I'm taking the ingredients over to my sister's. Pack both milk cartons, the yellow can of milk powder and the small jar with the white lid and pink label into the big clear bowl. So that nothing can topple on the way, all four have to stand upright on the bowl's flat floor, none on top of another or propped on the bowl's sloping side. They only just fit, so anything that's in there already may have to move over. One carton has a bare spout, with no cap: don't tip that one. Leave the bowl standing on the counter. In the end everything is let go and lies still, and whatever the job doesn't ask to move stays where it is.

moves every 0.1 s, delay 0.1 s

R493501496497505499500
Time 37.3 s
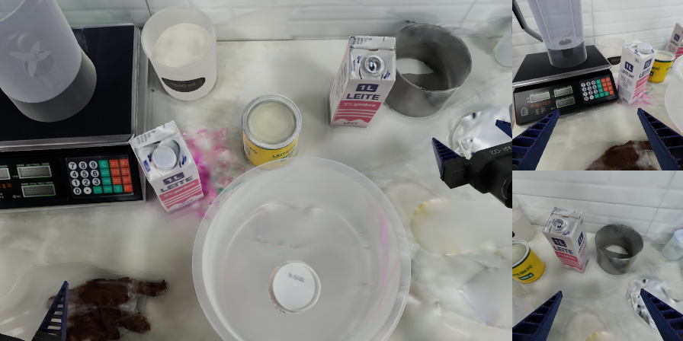C571 R582667323475557579596502529104e615643209 L427669270523525594597501476103e413609150

R487502491494509498500
R472501484490513498500
R466502480486519498500
R455500476485522499500
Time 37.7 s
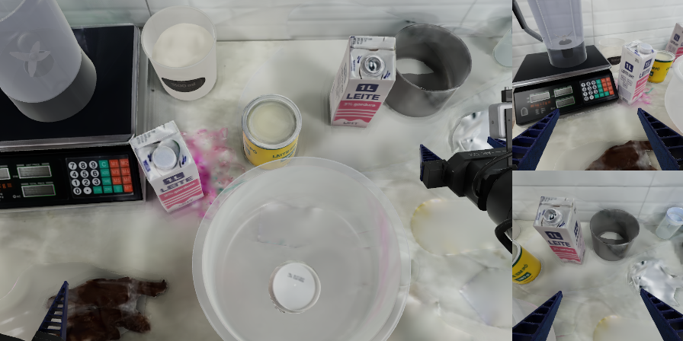C571 R576670317492568573600502509104e611645219 L427669270523525594597501476103e413609150

R452500472484524500500
R447501467484525502500e506405604
R455505460482533500500e487383607
R455510448480542500500e457387599
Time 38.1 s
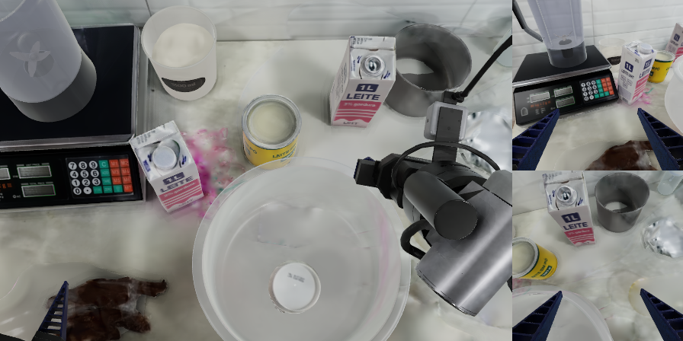C571 R555670308504581558598508482104e605637247 L427669270523525594597501476103e413609150

R457512441480551499500e434401584
R458515437482557499500e419424567
R455517434485560498500e412448549
R451521433490560497500e407470534
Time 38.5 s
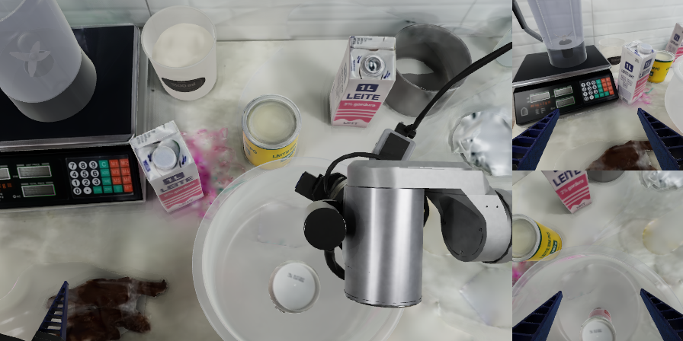C571 R537675293514592535584508446104e591617269 L427669270523525594597501476103e413609150

R448526433494559497500e407489520
R454530440498550495500e416501508
R460532449500542493500e427509499
R479531469500525494500e455508496
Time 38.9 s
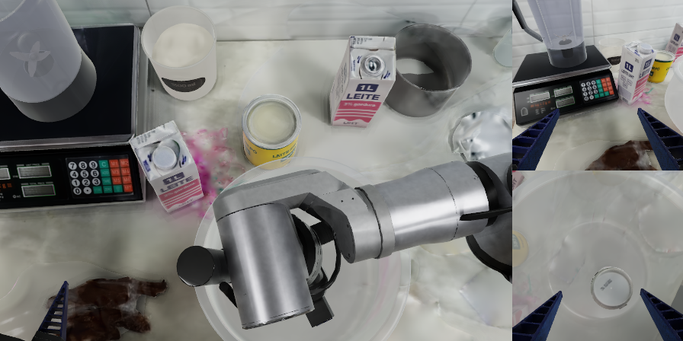C571 R520685273531594513536501407104e567613276 L427669270523525594597501476103e413609150

R497526490500509497500
R504513500501504499500
R501505498e499498501
Re499496501
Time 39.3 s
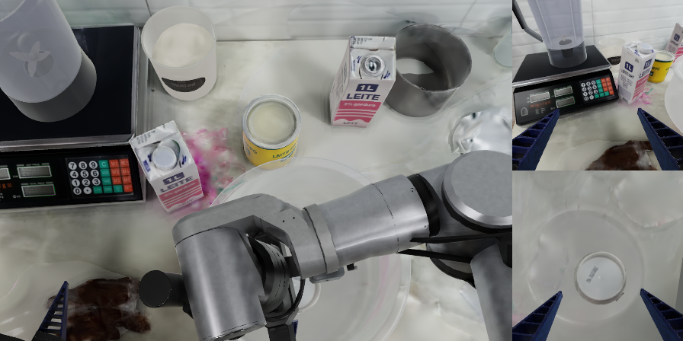C571 R517693267536593508520500402104e557616276 L427669270523525594597501476103e413609150

hold
hold
hold
R504507501
R507514502
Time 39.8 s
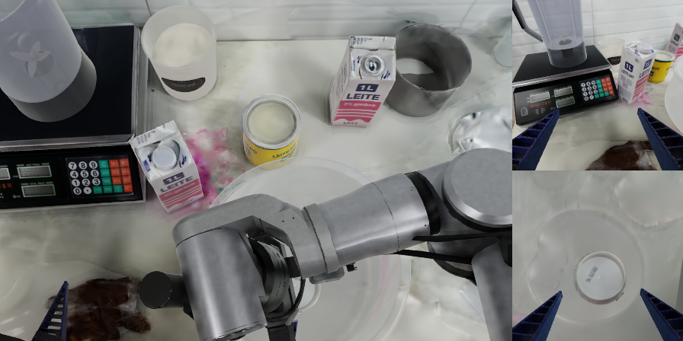C571 R517693268536593508520501402104e557615276 L427669270523525594597501476103e413609150

R509520502e503495502
R509523502e502493502
R510518504
R507514502
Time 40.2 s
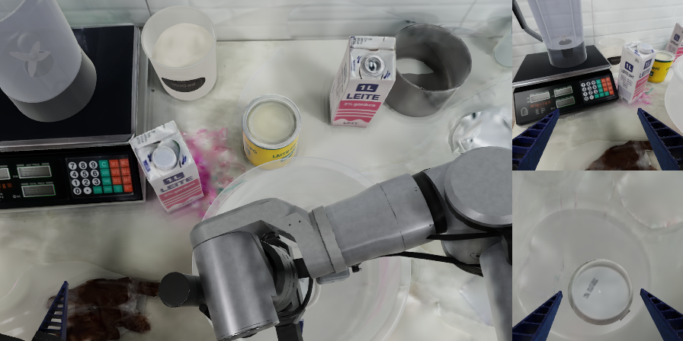C571 R520701268536593508521500402104e559615276 L427669270523525594597501476103e413609150

R504508501499500499460
R502503501499500499460e498495501
R500501500500500500460e497494501
R500501500500500500460
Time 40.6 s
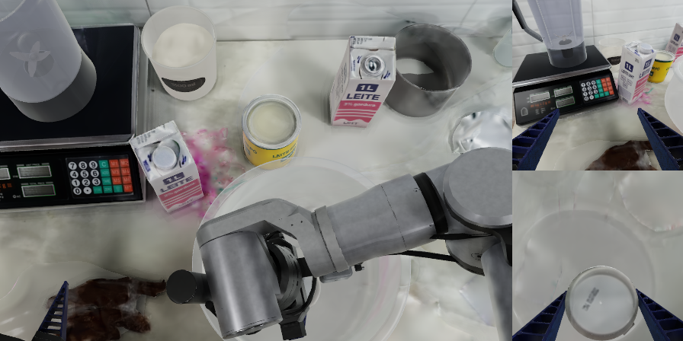C571 R522704269537593507521500402088e559615276 L427669270523525594597501476103e413609150

R500501500500500500460
R500501500500500500460
R499493500
R499486500
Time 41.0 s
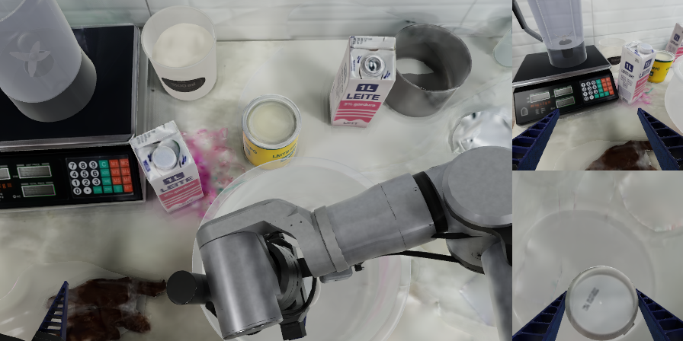C571 R522704269537593507521500402087e559614276 L427669270523525594597501476103e413609150

R502485498500508500490
R506488495500516500490e505485504
R510493491500525500490e510488503
R513497491501531500490
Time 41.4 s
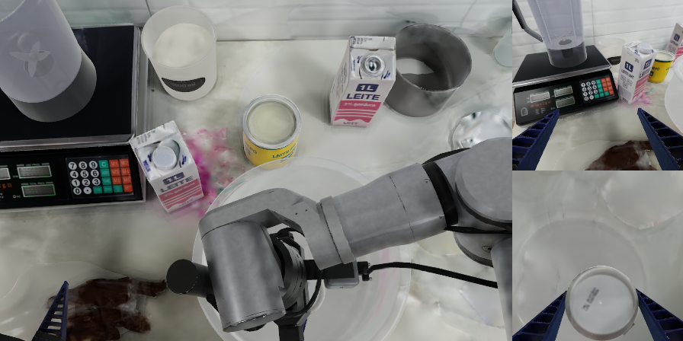C571 R523699266538593500502499400087e561611277 L427669270523525594597501476103e413609150

R514499488500533500490
R513499487500534501490
R512499487500533501490
R512499487499531500490
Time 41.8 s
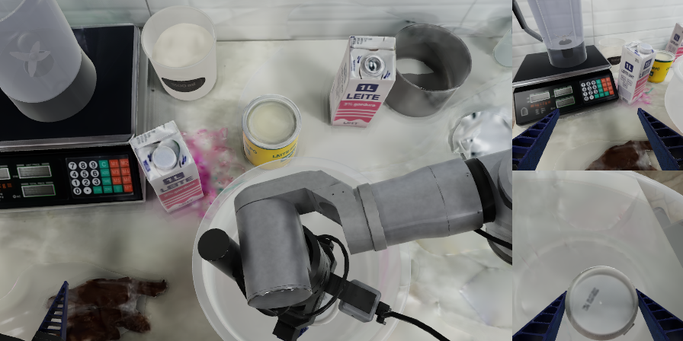C571 R529699262534593483453501412087e570611277 L427669270523525594597501476103e413609150

R508498490499523500490
R505498493500516501490
R501499496500508501490
hold
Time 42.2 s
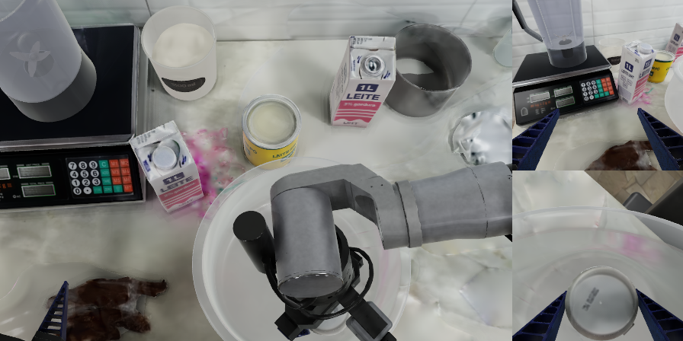C571 R532699258527593473428500430087e579612275 L427669270523525594597501476103e413609150

hold
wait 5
R501506500
R502512500
R503513500
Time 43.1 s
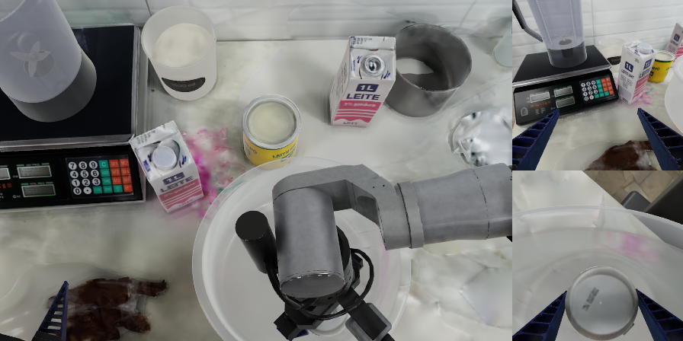C571 R532700258526593473428500431087e579612275 L427669270523525594597501476103e413609150

R502512500
R501507500500500500514
R501503499500500499513
R501501500500500499510
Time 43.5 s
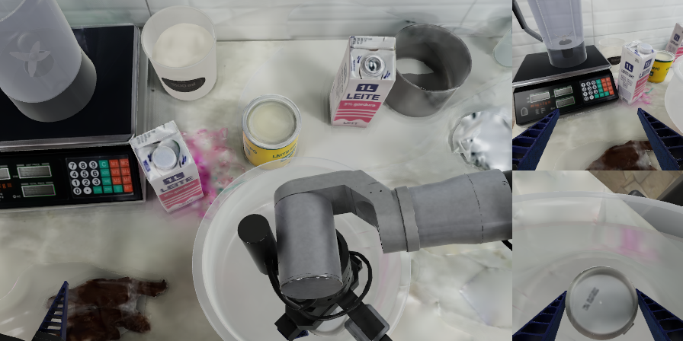C571 R532704258526593473428500431093e579614275 L427669270523525594597501476103e413609150

R502500501
R502500501
R502500501
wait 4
R498488502
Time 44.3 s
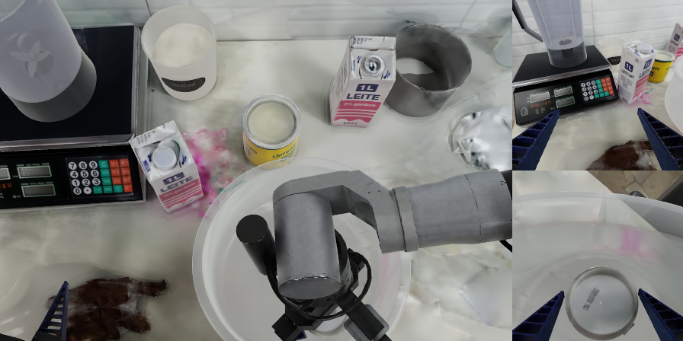C571 R533704258526592473428500431099e579614275 L427669270523525594597501476103e413609150

R496476504
R490461512501498502500
R488451517502497503500
R481454535505494506500
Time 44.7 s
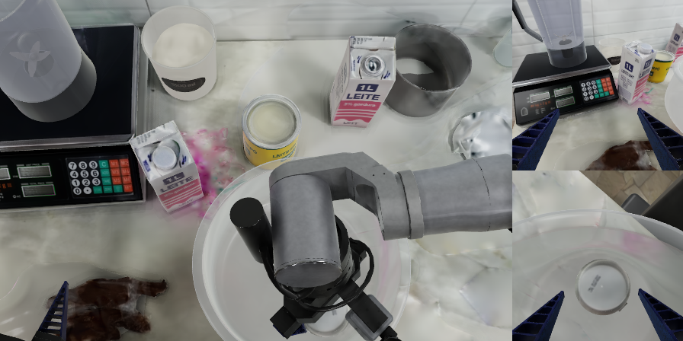C571 R531692261526593473429500430099e578608276 L427669270523525594597501476103e413609150

R476462549507490507500
R475470558507490508483
R473476560506489509483e488479502
R474483562506489509469e485485502
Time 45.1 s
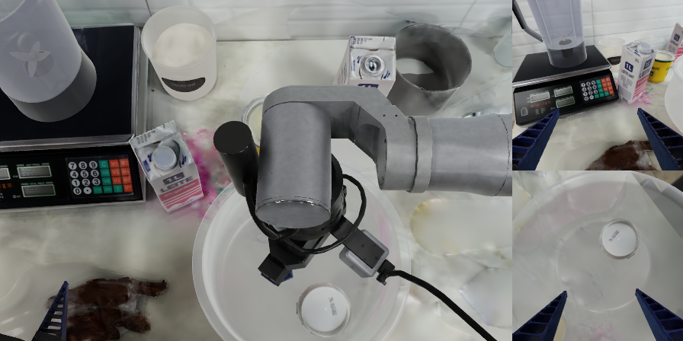C571 R523677282520597485441500419087e575599278 L427669270523525594597501476103e413609150

R473486564506489509477
R473493564505489510464
R472498564505488510474
R477513556504490508473
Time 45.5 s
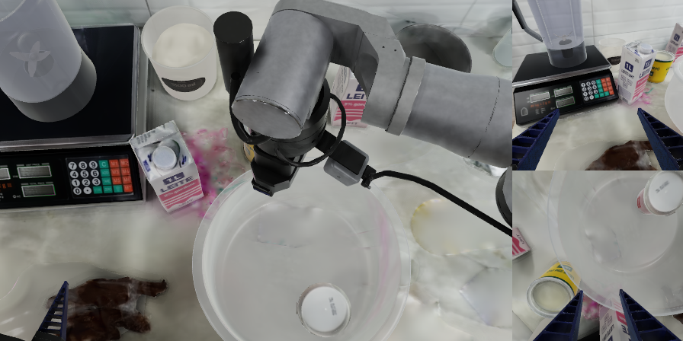C571 R513673309509600496458500409044e567596278 L427669270523525594597501476103e413609150

R480525548502491508484
R490530527500496505492
R497527512500501502500
R498516503
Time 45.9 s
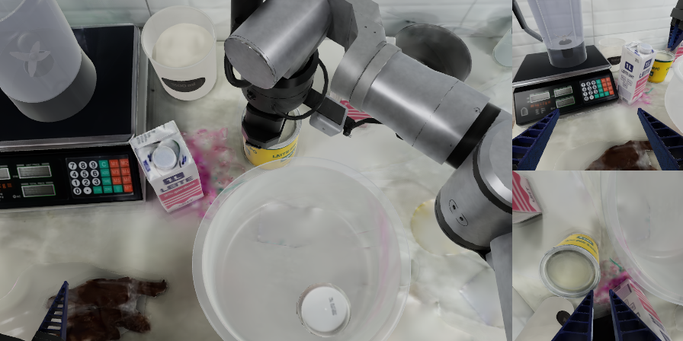C571 R507682325500600500469500405023e556602278 L427669270523525594597501476103e413609150

R499505500
hold
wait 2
R499509499
R500517499
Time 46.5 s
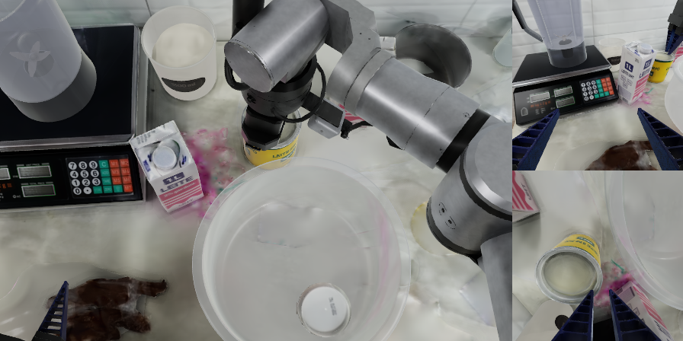C571 R506685326500600500469500405023e555604278 L427669270523525594597501476103e413609150

R501518498
R501513499
R500510499
R500510499
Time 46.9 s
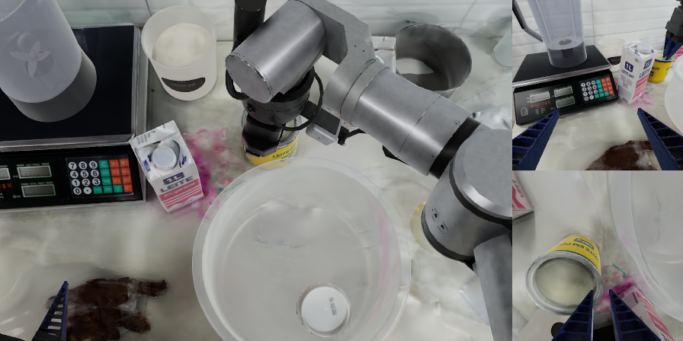C571 R506690325500600500469500405023e554607277 L427669270523525594597501476103e413609150

R500506499500499500478
R501502500500499499478
R500501500500500500492
hold
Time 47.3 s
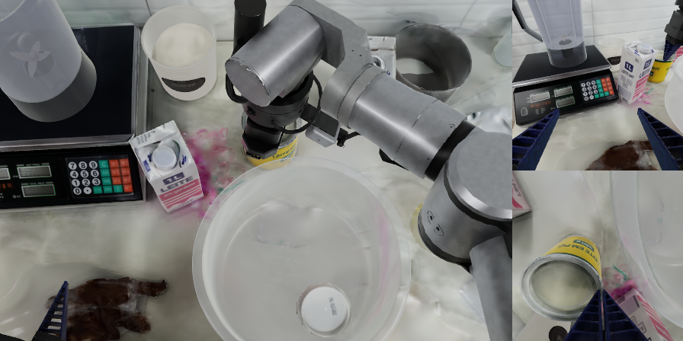C571 R506692325500600500469500405005e554608277 L427669270523525594597501476103e413609150

hold
hold
R500489499
R500478499
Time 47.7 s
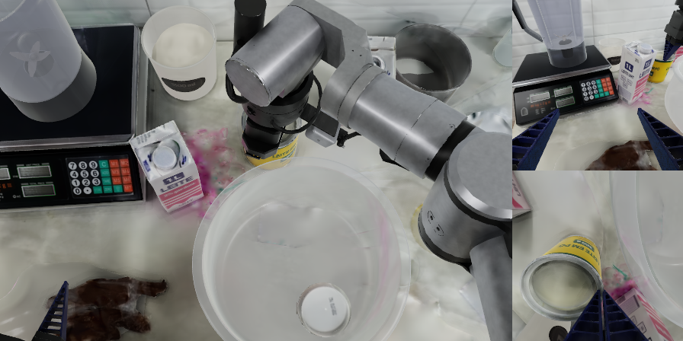C571 R507692325500600500469500405005e554607277 L427669270523525594597501476103e412609151

R498457500 L498499502498507500500
R497443499501499500496 L496498504497514501500
R496435498501497500496 L494496510494521504500
R494433496501497501496 L495495514491526505500
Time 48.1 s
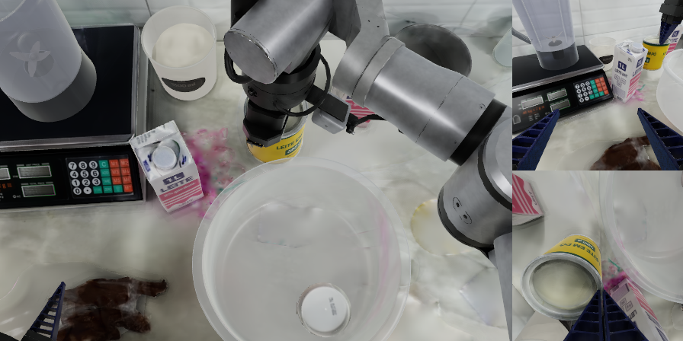C571 R507675324501600499469499405005e557599278 L426668271536528589593500462103e403602160

R494436489501497501496 L503491521489526508495
R496440482 L510490526487522511495
R499456464 L518487528487520512494
R502468450 L520488529487519514500
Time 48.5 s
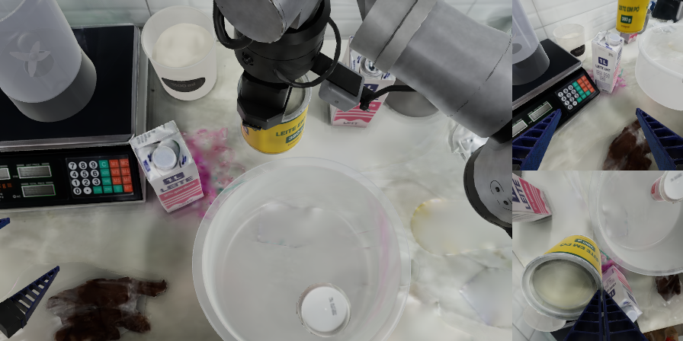C571 R506651317501600499471499404005e560587278 L430664280559548565574501433099e389583187

R505482439501498500496 L519488528489518514495
R503492463 L511492519495511509500
R503496462500499501496 L512491521495511509500
R505498451 L517491525490515513500
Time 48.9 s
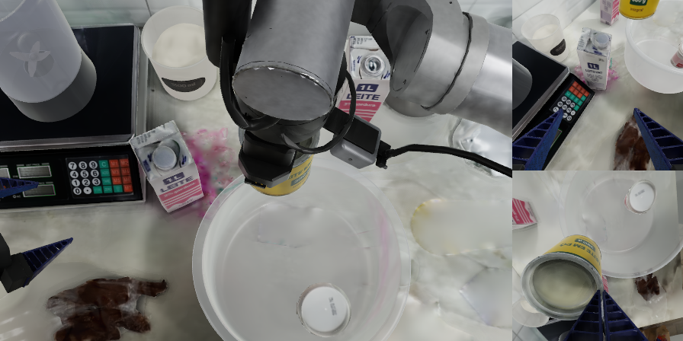C571 R507645298501600499470500405005e572582276 L436661289561566544558501418093e388575206

R505500442501499500496e517486494 L522486535492519515500
R504506460e510488495 L525489536494515515500
R504510477 L528491537494511516500
R502506491 L535498533494502513500
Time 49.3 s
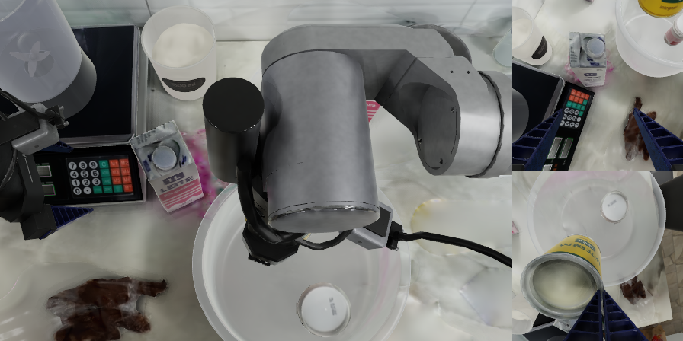C571 R508646279500600500469500405005e577579275 L446658301551583521538500407093e390579227

R500501497 L539504531496493511500
L529512517497494507500
L519515510499497503500
L506511505
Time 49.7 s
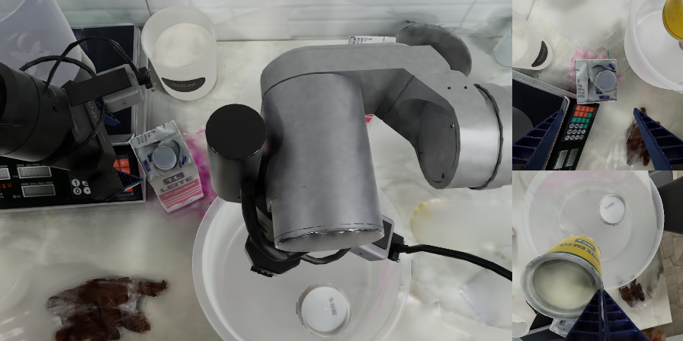C571 R509648277501600500469500405005e578579275 L460661311539590519543500410093e399581245

L502502501
hold
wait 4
R500510500
R500521500
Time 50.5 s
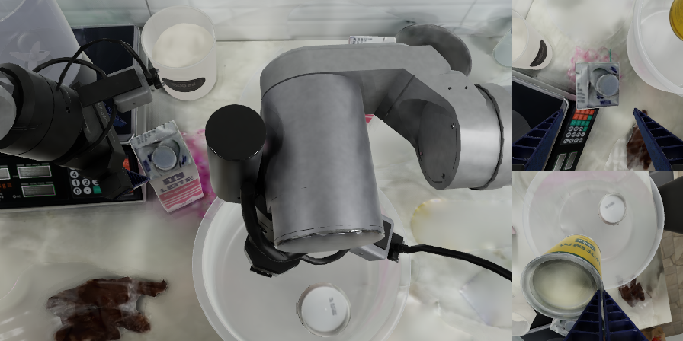C571 R508648278500600501470501405005e578580275 L461663311538591519544500410093e400581247

R502537499
R501546499
R501551497
R501551497
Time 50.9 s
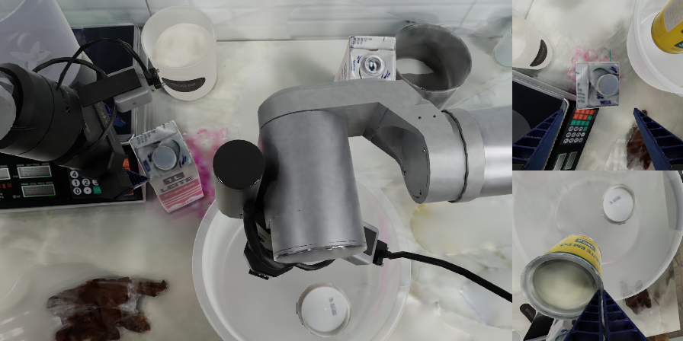C571 R508663279500600501469501405005e578587276 L461663311538591519544500410093e400581247

R502550497
R502550497
R502540497e499531500
R502531497e500526499
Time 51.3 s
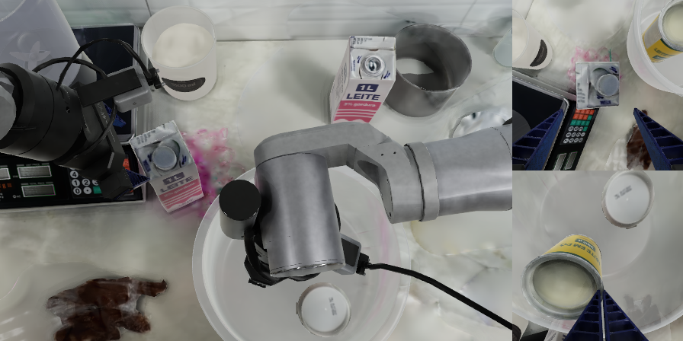C571 R508682278500600501470501405005e576597277 L461663311538591519544500410093e400581247

R501521498
R501515499
R501508499499501500516
R501504499499501500516
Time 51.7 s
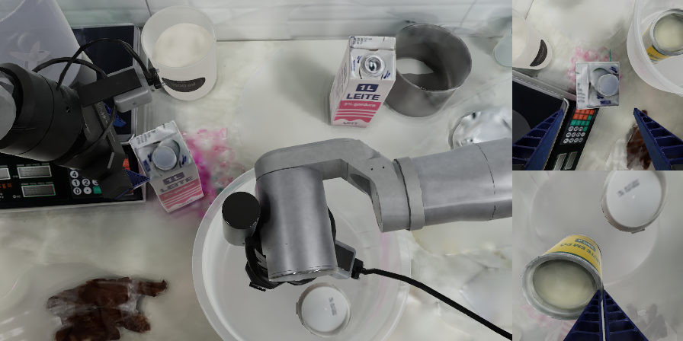C571 R508690278500600501470501405007e576604277 L461663311538591519544500410093e400581247

R501502499499500500511
R502502499
R502502499
R501502498
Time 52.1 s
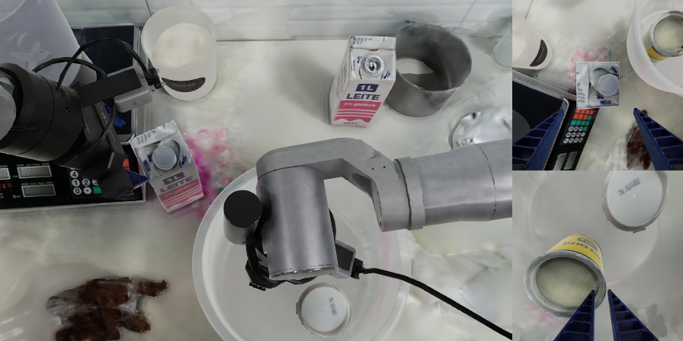C571 R508690278499600500469500405020e577604277 L461663311538591519544500410093e400581247

R501502499
R501501499
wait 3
R500489500 L503509502
R500477500 L506517504
R504463510501493498500 L510526504
R510457516500486496500 L511530505
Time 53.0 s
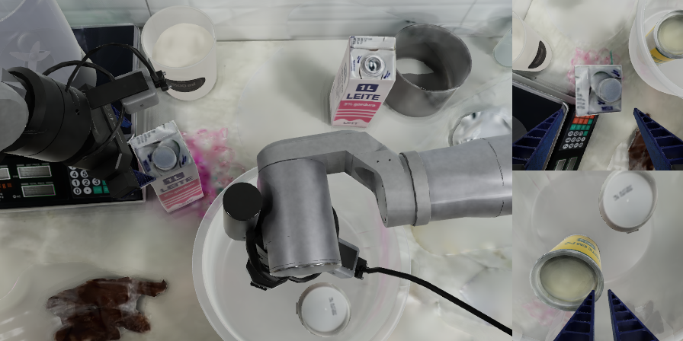C571 R509684278501600499472499404020e577601277 L463667313538591519544501410093e402583249

R516462531501477494515 L512531504
R522471539501470492515 L511530504
R525478541502469491523e496489500 L508524503
R525481541503468490517 L506518502
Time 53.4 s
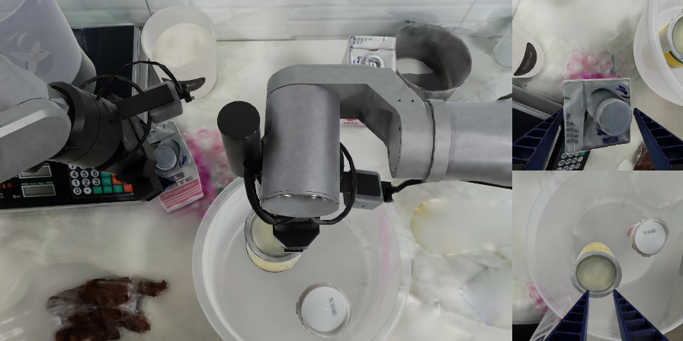C571 R518671290512599501511500401037e577592277 L468678315538591519544501410093e405587255

R525485540504468490523 L503509501499500500460
R525487540506469490515 L501504499499501500460
R526489540508469489521 L500502499500500500460
R526489540509468490515 L500501499500500500460
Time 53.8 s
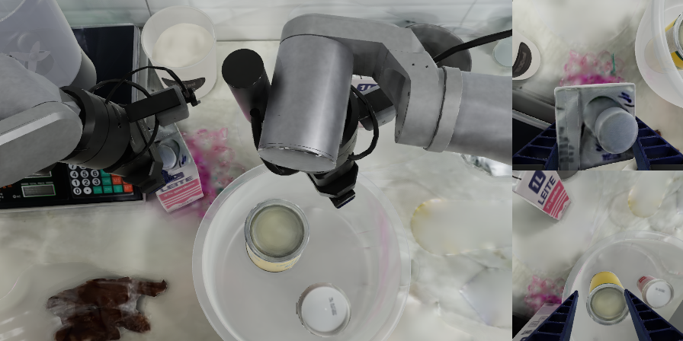C571 R529665306523596516557500418066e577588277 L469682316538591519544500410067e407589257

R525491540511468491522e519487494 L500501499500500500460
R524492540512469492516e525489492 L500501499500500500460
R524494540513468493509
R524497541514468495500
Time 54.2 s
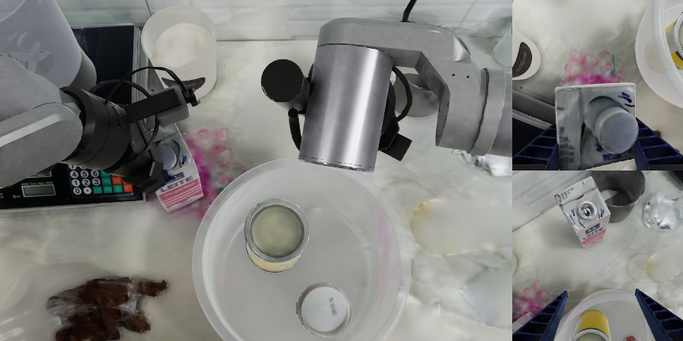C571 R540661324521588543589500455091e585585274 L469682316538591519544500410065e407589257

R522504537512473496500
R519508534511478498500
R511512526506487499500
R507516518502494500500
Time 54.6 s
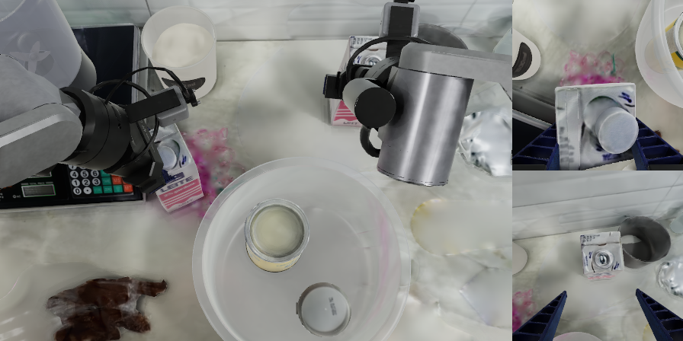C571 R548662340506578563600500491092e598586268 L469682316538591519544500410065e407589257

R501508510501497500500e503511500
R503503502e502507500
R499498501
hold
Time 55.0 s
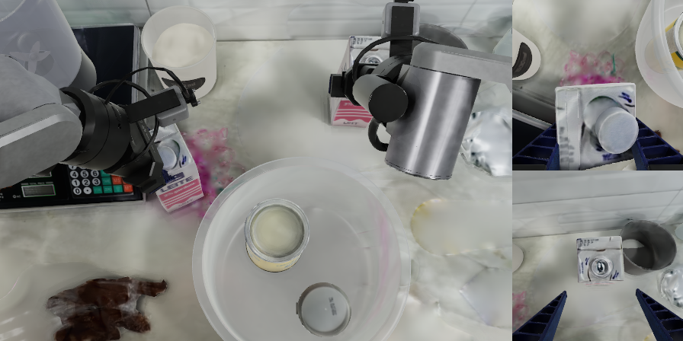C571 R550666343504577564600500495092e600589268 L469682316538591519544501410065e407589256

hold
L500490499
L500478499
L502457501500501499490
L505440505502503498490
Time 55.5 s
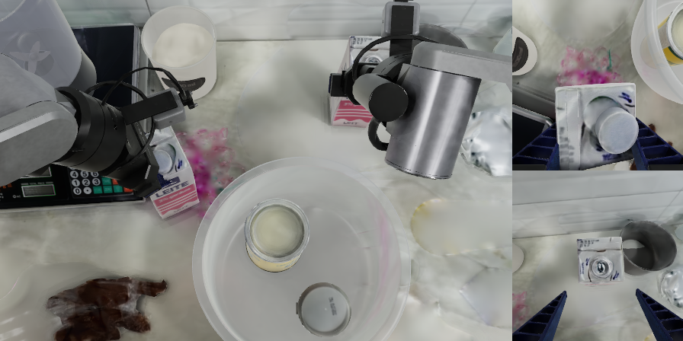C571 R550665343504577564600500495092e600589268 L467678313537592516543498410065e406586255

L507431499503508498490
L508429492503511499490
L514432484503513499490
L519435479503515498490
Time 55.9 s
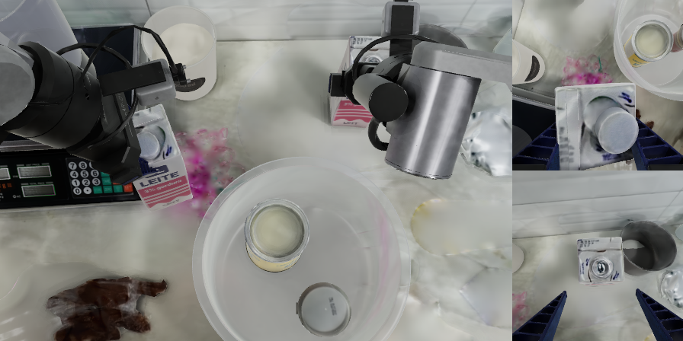C571 R550665343504577564600500495092e600589268 L469654309539591511532498405065e405577251

L530448468502517498490
L538459463503517499490
L545472457502517499490
L547481457502516499490
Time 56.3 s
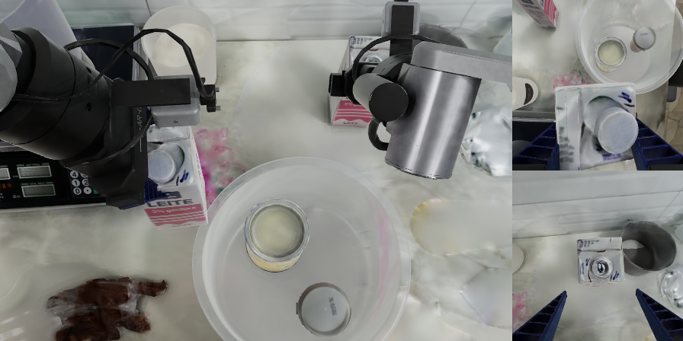C571 R550665343504577564600500495092e600589268 L480637293541591502509499400065e406570248

L548489455501516499490
L549492456502516498490
L545496460502514498490
L542499463501513499490
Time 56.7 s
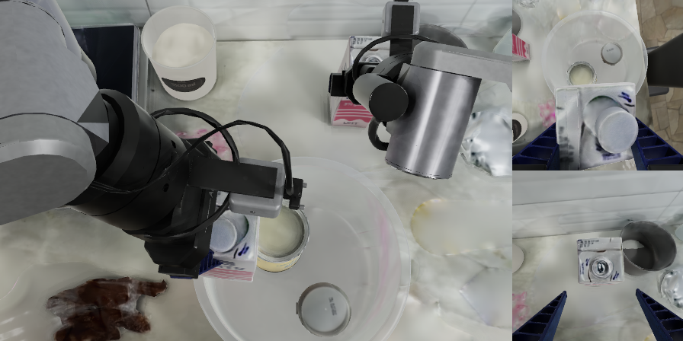C571 R550665343504577564600500495092e600589268 L498635274541591493487499401065e412565251

L529503475501509499490
L519506485501505499490
L510503495
L505497498
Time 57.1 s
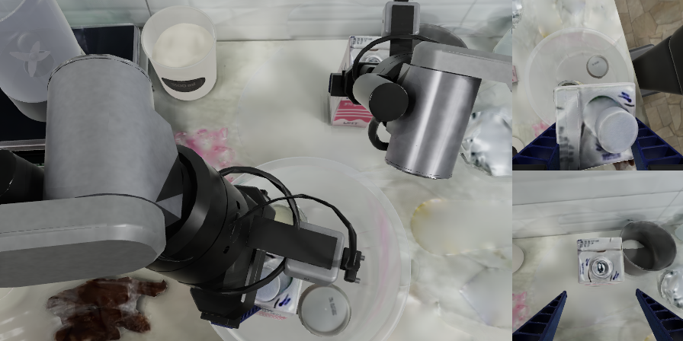C571 R550665343504577564600500495092e600589268 L508638264540591489476498403064e419563255

L503494502
L503494502
L503495502
L503495502
L503496502
L502497502
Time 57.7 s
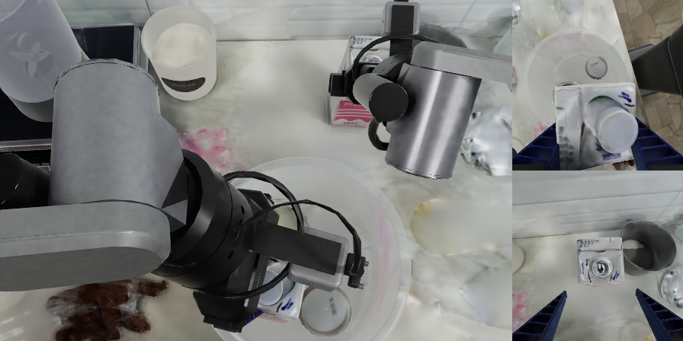C571 R550665343504577564600500495092e600589268 L508638264540591489475499403064e420563255

L501498501
hold
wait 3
L500511500
L501521500
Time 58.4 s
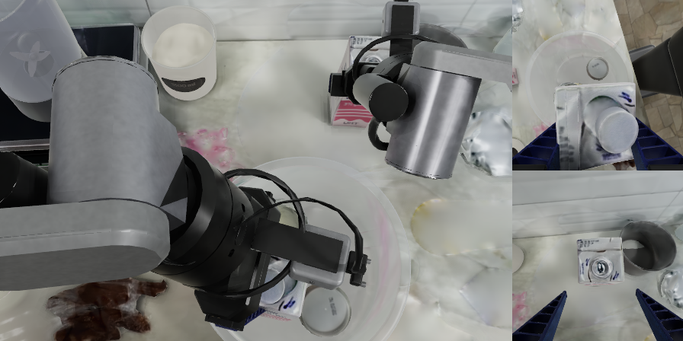C571 R550665343504577564600500495092e600589268 L509637264541590490476500403064e420563256

L499538497
L499548496
L497552495
L497552495
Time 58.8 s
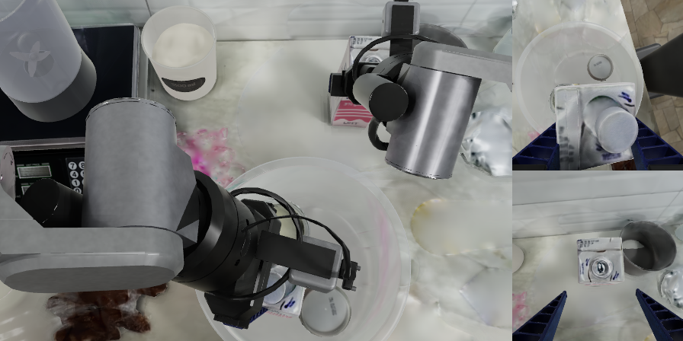C571 R550665343504577564600500495092e600589268 L510653265542590490476501403064e422567259

L501551498
L504550499
L503540500
L500531499
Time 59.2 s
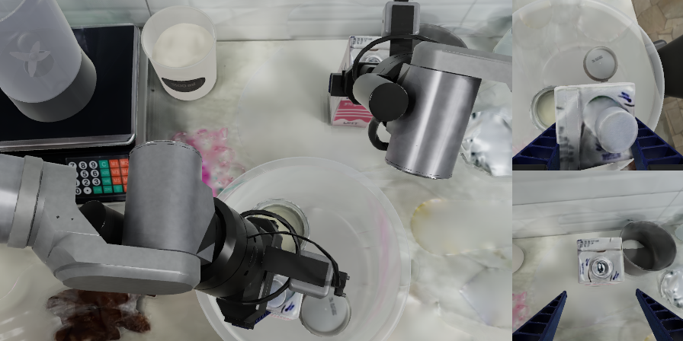C571 R550665343504577564600500495092e600589268 L511672265541590490475500403064e427573265

L499522498
L499516497
L499509497500500500524
L499504497500500500524e497506501
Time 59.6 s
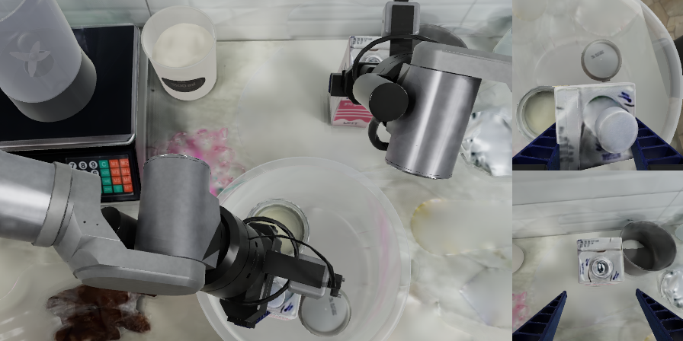C571 R550665343504577564600500495092e600589268 L511680266541591490476500403066e430577268

L499501496499501500520e496505500
L496504494
L496504496
L496504496
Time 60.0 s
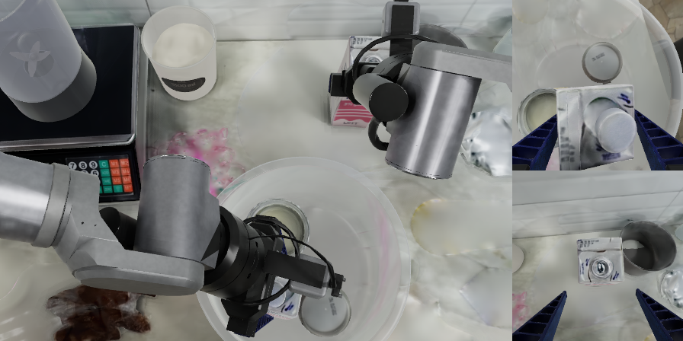C571 R550665343504577564600500495092e600589268 L512680266542590490476501403087e430578268

L498503496
L498502497
L499501499
hold
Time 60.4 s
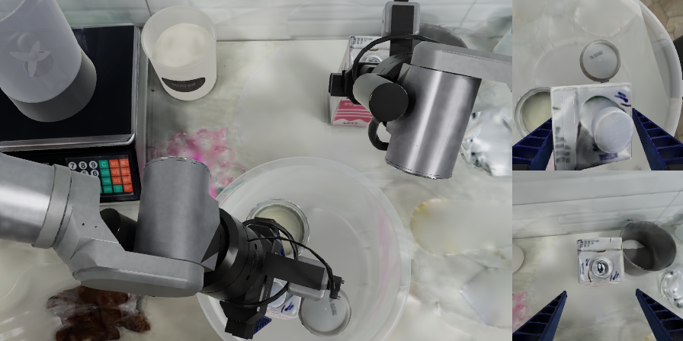C571 R550665343504577564600500495092e599589268 L511681265542590489475500403087e429578268

hold
hold
R500507506 L497489501
R500514512501499500500 L494477502
R500523516 L493463503
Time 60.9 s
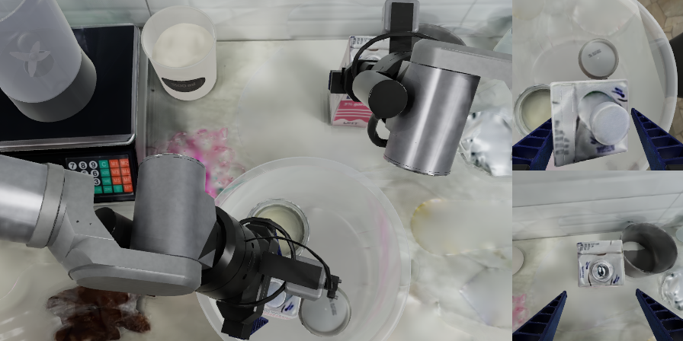C571 R550666345503576565600500495092e599590268 L510678265541590489476499403087e428577267

R501528518 L491455503
R501527519 L490450505
R502526518 L488449505
R502520514 L480463511502500500508
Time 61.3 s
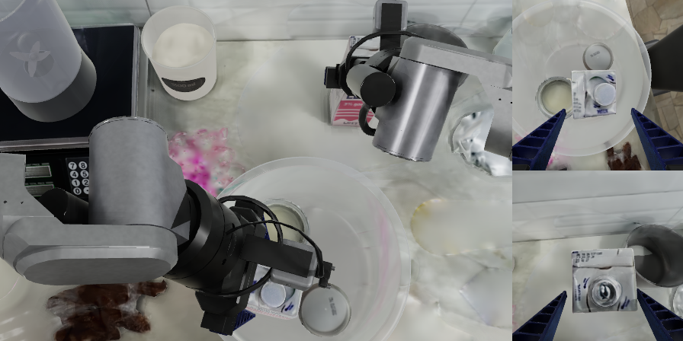C571 R550676353503576565600500496092e595596271 L505660266541590488475498403087e419570259

R502516510 L471478516502500500508
R500509505499500500460 L463500519500499500512
R500505501499500500460 L460516521500499499509
R499502499500500501460 L467519516500499500505
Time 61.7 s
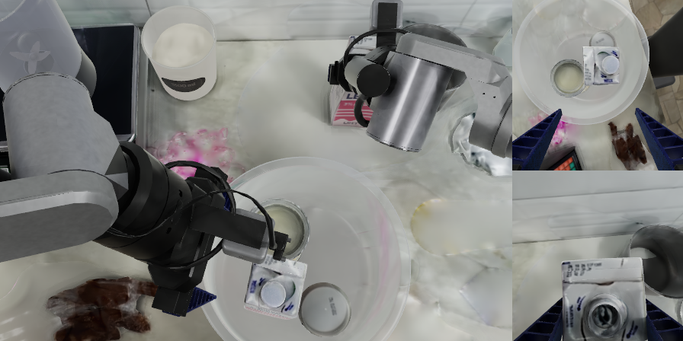C571 R550681357503576564600500496076e592599272 L492654273541591490474500403099e410570252

R500502499500500500460 L476514511e492503493
R500502499500500500460 L489506506e498499497
R499502499500500500460 L497501503
R500502499
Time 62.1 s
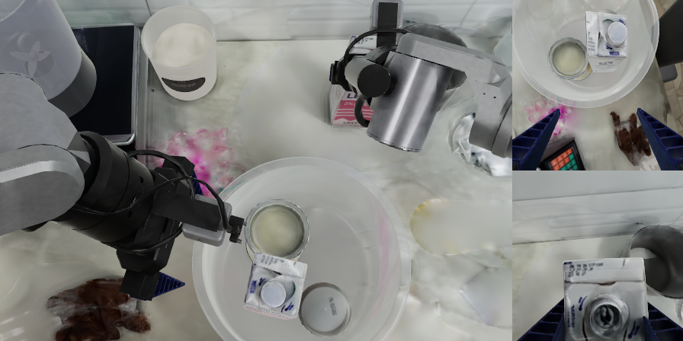C571 R550681357503576565600500495072e592599272 L484659277541591490475500403102e406572249

R500502499
R500502499
R500502499
R500502499
R500502499
R500502499
R500502499
R500502499
R500502499
R500502499
R500490499
R500478499
R499457496500496500490
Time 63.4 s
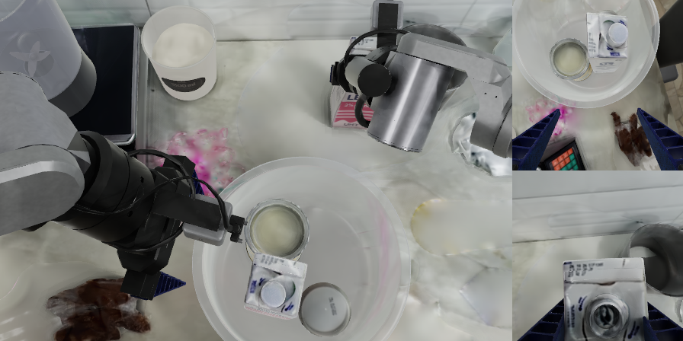C571 R551680356504577563600499495072e593598272 L484659277541591490475500403102e406572249

R495441494502492501490
R493436481503483501490
R492439467502475501490
R492443458502471501490e543477463
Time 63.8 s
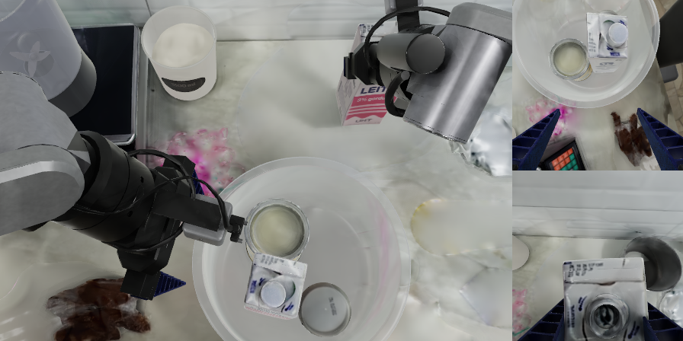C571 R550660348492578562599499514072e602587265 L484659277541591490475500403102e406572249

R490445456502469502490e538483461
R488453450502468502490
R489458448502468502490
R488468442501467501490
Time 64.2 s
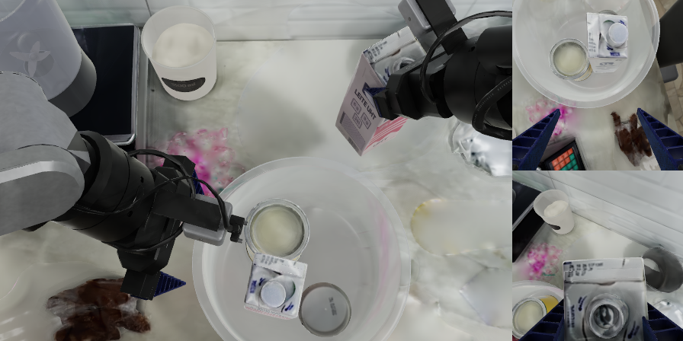C571 R546642327464578551582500557071e617579249 L484659277541591490475500403102e406572249

R488473442502468501490
R486482439502469501490
R486489439502470501490
R488496445501474501490
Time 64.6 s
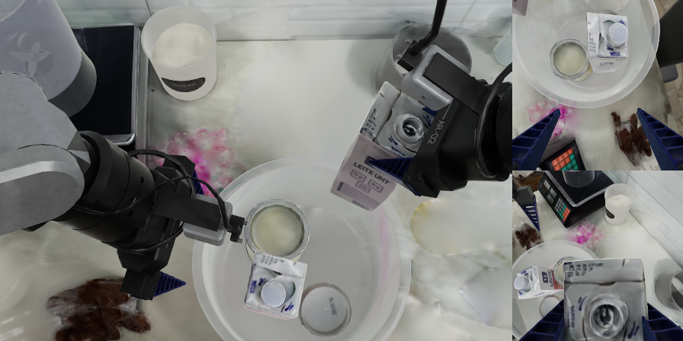C571 R540634301443577529545501589070e623575236 L484659277541591490475500403102e406572249

R490499453501478501490
R493504469501485500490
R495508481501491500490
R497504492501495500490
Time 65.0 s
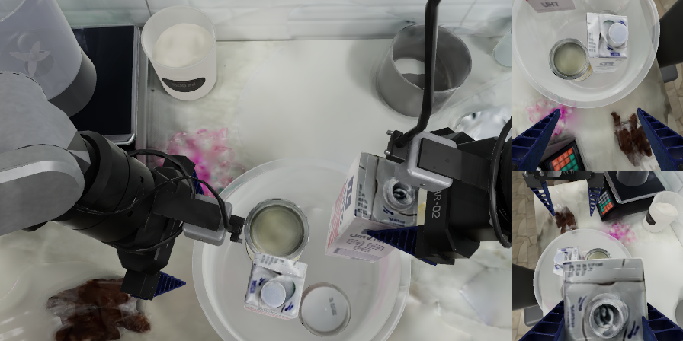C571 R536636284437577512519500598070e625575231 L484659277541591490475500403102e406572249

R498499497
R499496501
R499496502
R499496502
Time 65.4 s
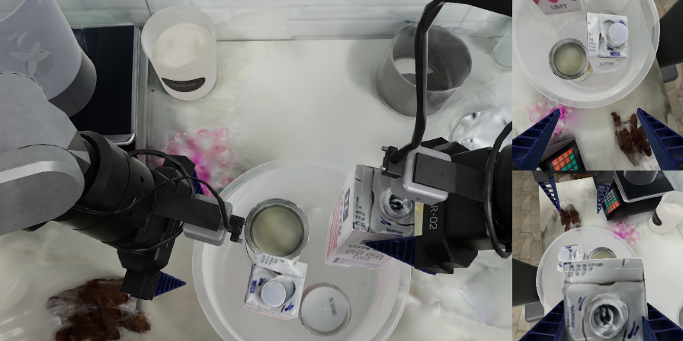C571 R536637282437577510516501599070e625575231 L484659277541591490475500403102e406572249

R499496502
R499497501
R499498501
hold
hold
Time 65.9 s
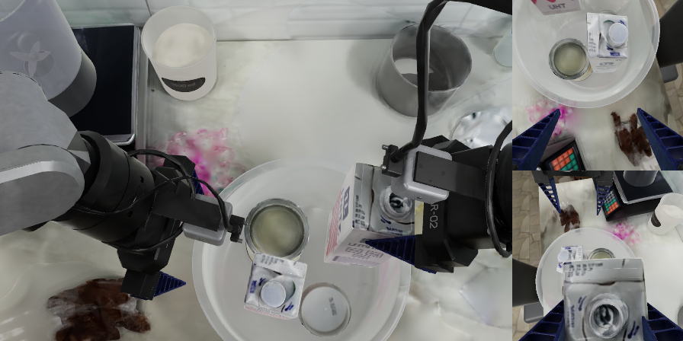C571 R536636282437577510516500599070e625575231 L484659277541591490475500403102e406572249

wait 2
R499510500
R499521500500501500490
R499538496
R498547495
R499552494
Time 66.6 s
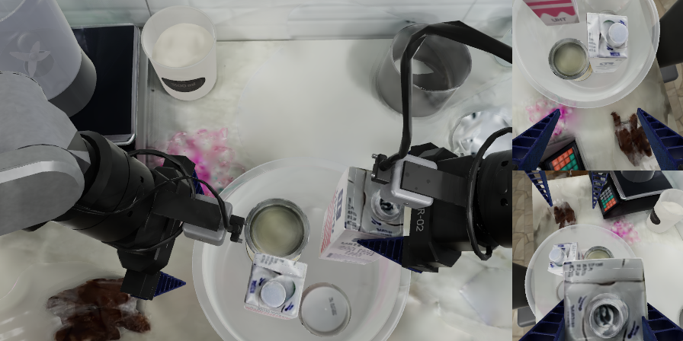C571 R535646284437576512517498599070e625577233 L484659277541591490475500403102e406572249

R500552495
R497551492
R494550490
R495540491
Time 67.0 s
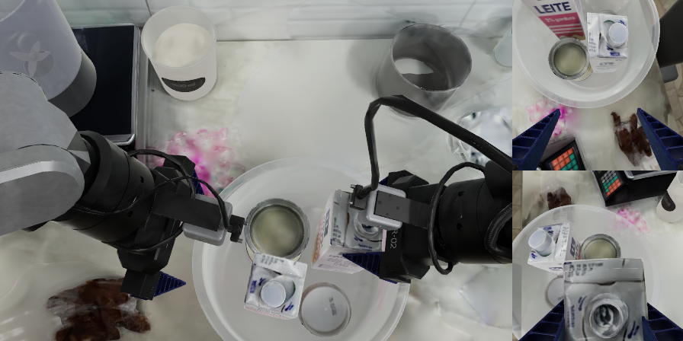C571 R534667283437577512517498599070e625584238 L484659277541591490475500403102e406572249

R498531493e500520506
R500521498e500516503
R500515497
R500507499500501501518
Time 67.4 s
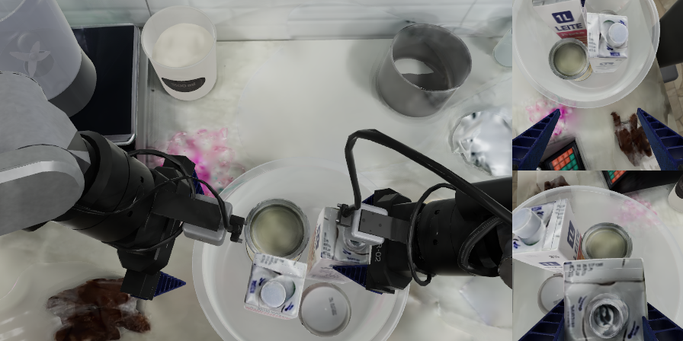C571 R533678282437577511517500599071e624591241 L484659277541591490475500403102e406572249

R500504497499501500518
R500502497499500500514
R500502496
R501502496
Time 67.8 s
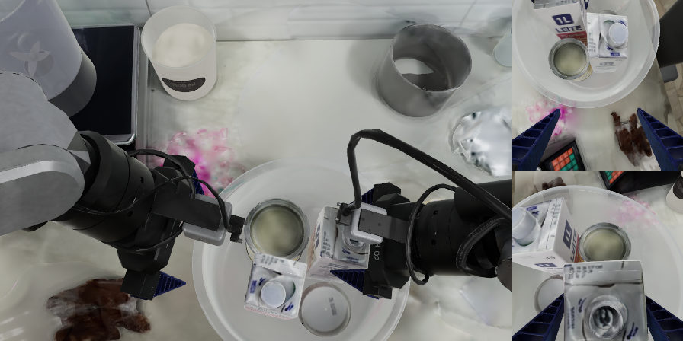C571 R533679282436576512518500598087e624592241 L484659277541591490475500403102e406572249

R501503497
R501503497
R501502497
R501501498
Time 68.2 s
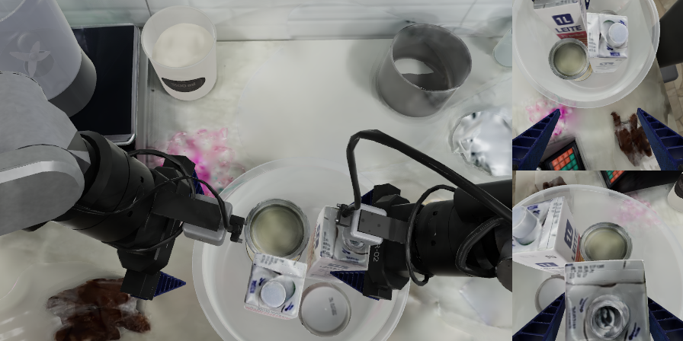C571 R533679282436576511518500598087e625592241 L484659277541591490475500403102e406572249

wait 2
R505489499
R509478498
R512465501
R515457500
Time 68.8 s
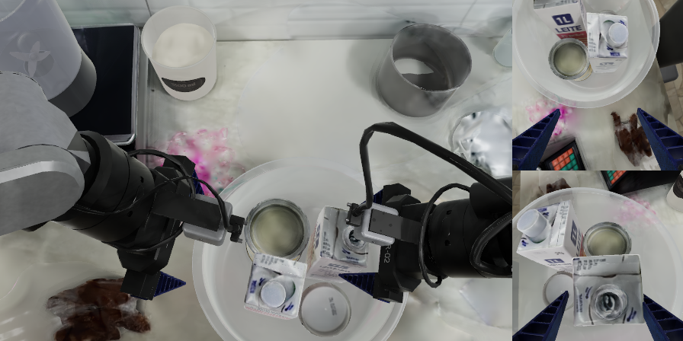C571 R536674280436576510518501598087e626588237 L484659277541591490475500403102e406572249

R517452501
R516450500
R517461501
R518473501
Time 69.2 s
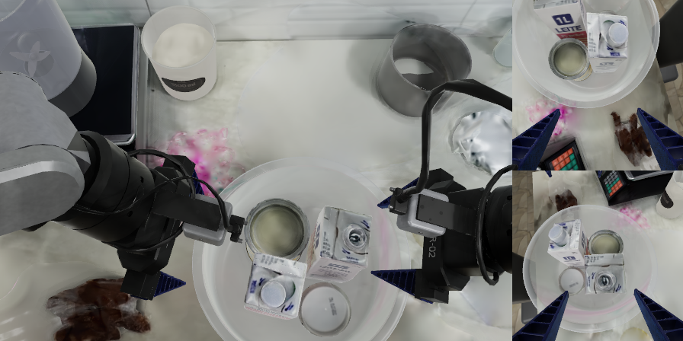C571 R543655279436576510517502598087e627577226 L484659277541591490475500403102e406572249

R516496501
R512513502
R507513500
R503504501
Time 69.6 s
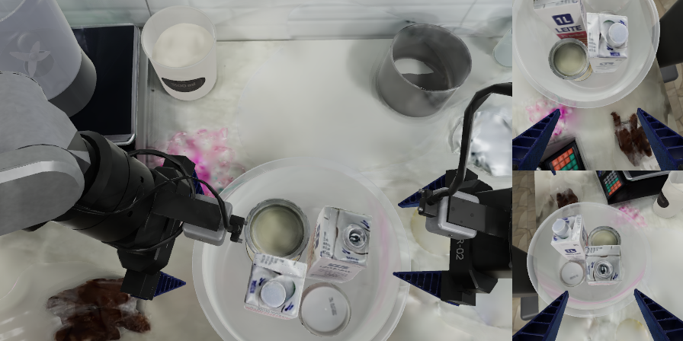C571 R548654278436576510517501599087e628574221 L484659277541591490475500403102e406572249

R501499502
R501499502
hold
hold
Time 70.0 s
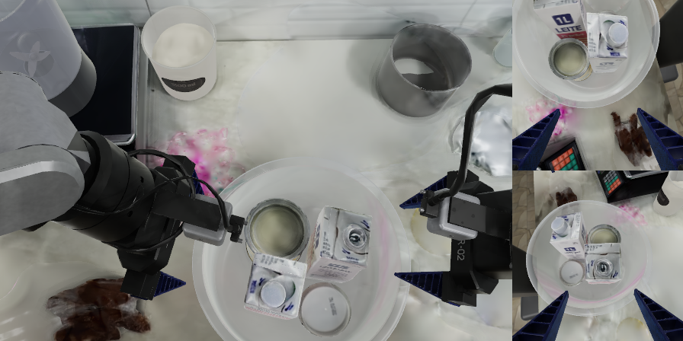C571 R549655278436576511517501598087e628574221 L484659277541591490475500403102e406572249

hold
hold
hold
hold
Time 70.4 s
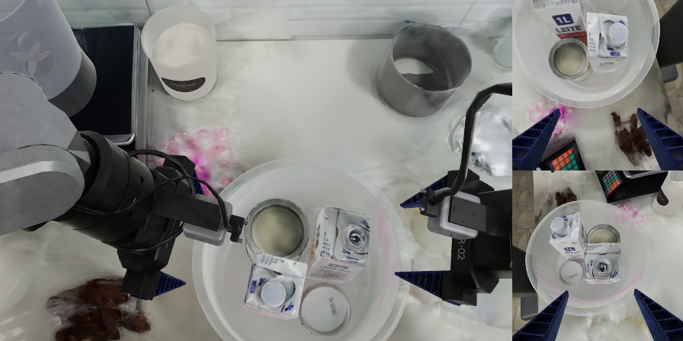C571 R549655278436576511518501598087e628574221 L484659277541591490475500403102e406572249

hold
hold
hold
hold
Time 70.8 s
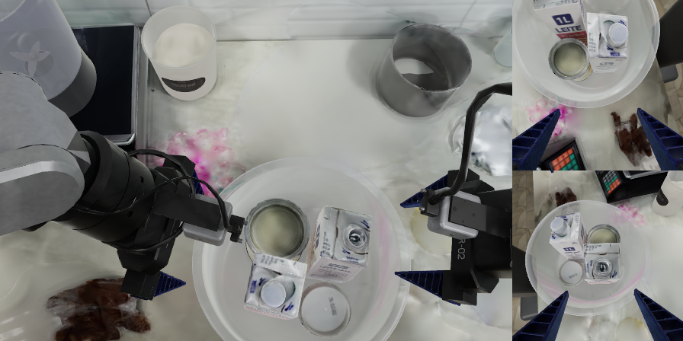C571 R549654278436576511518500598087e628574221 L484659277541591490475500403102e406572249

done
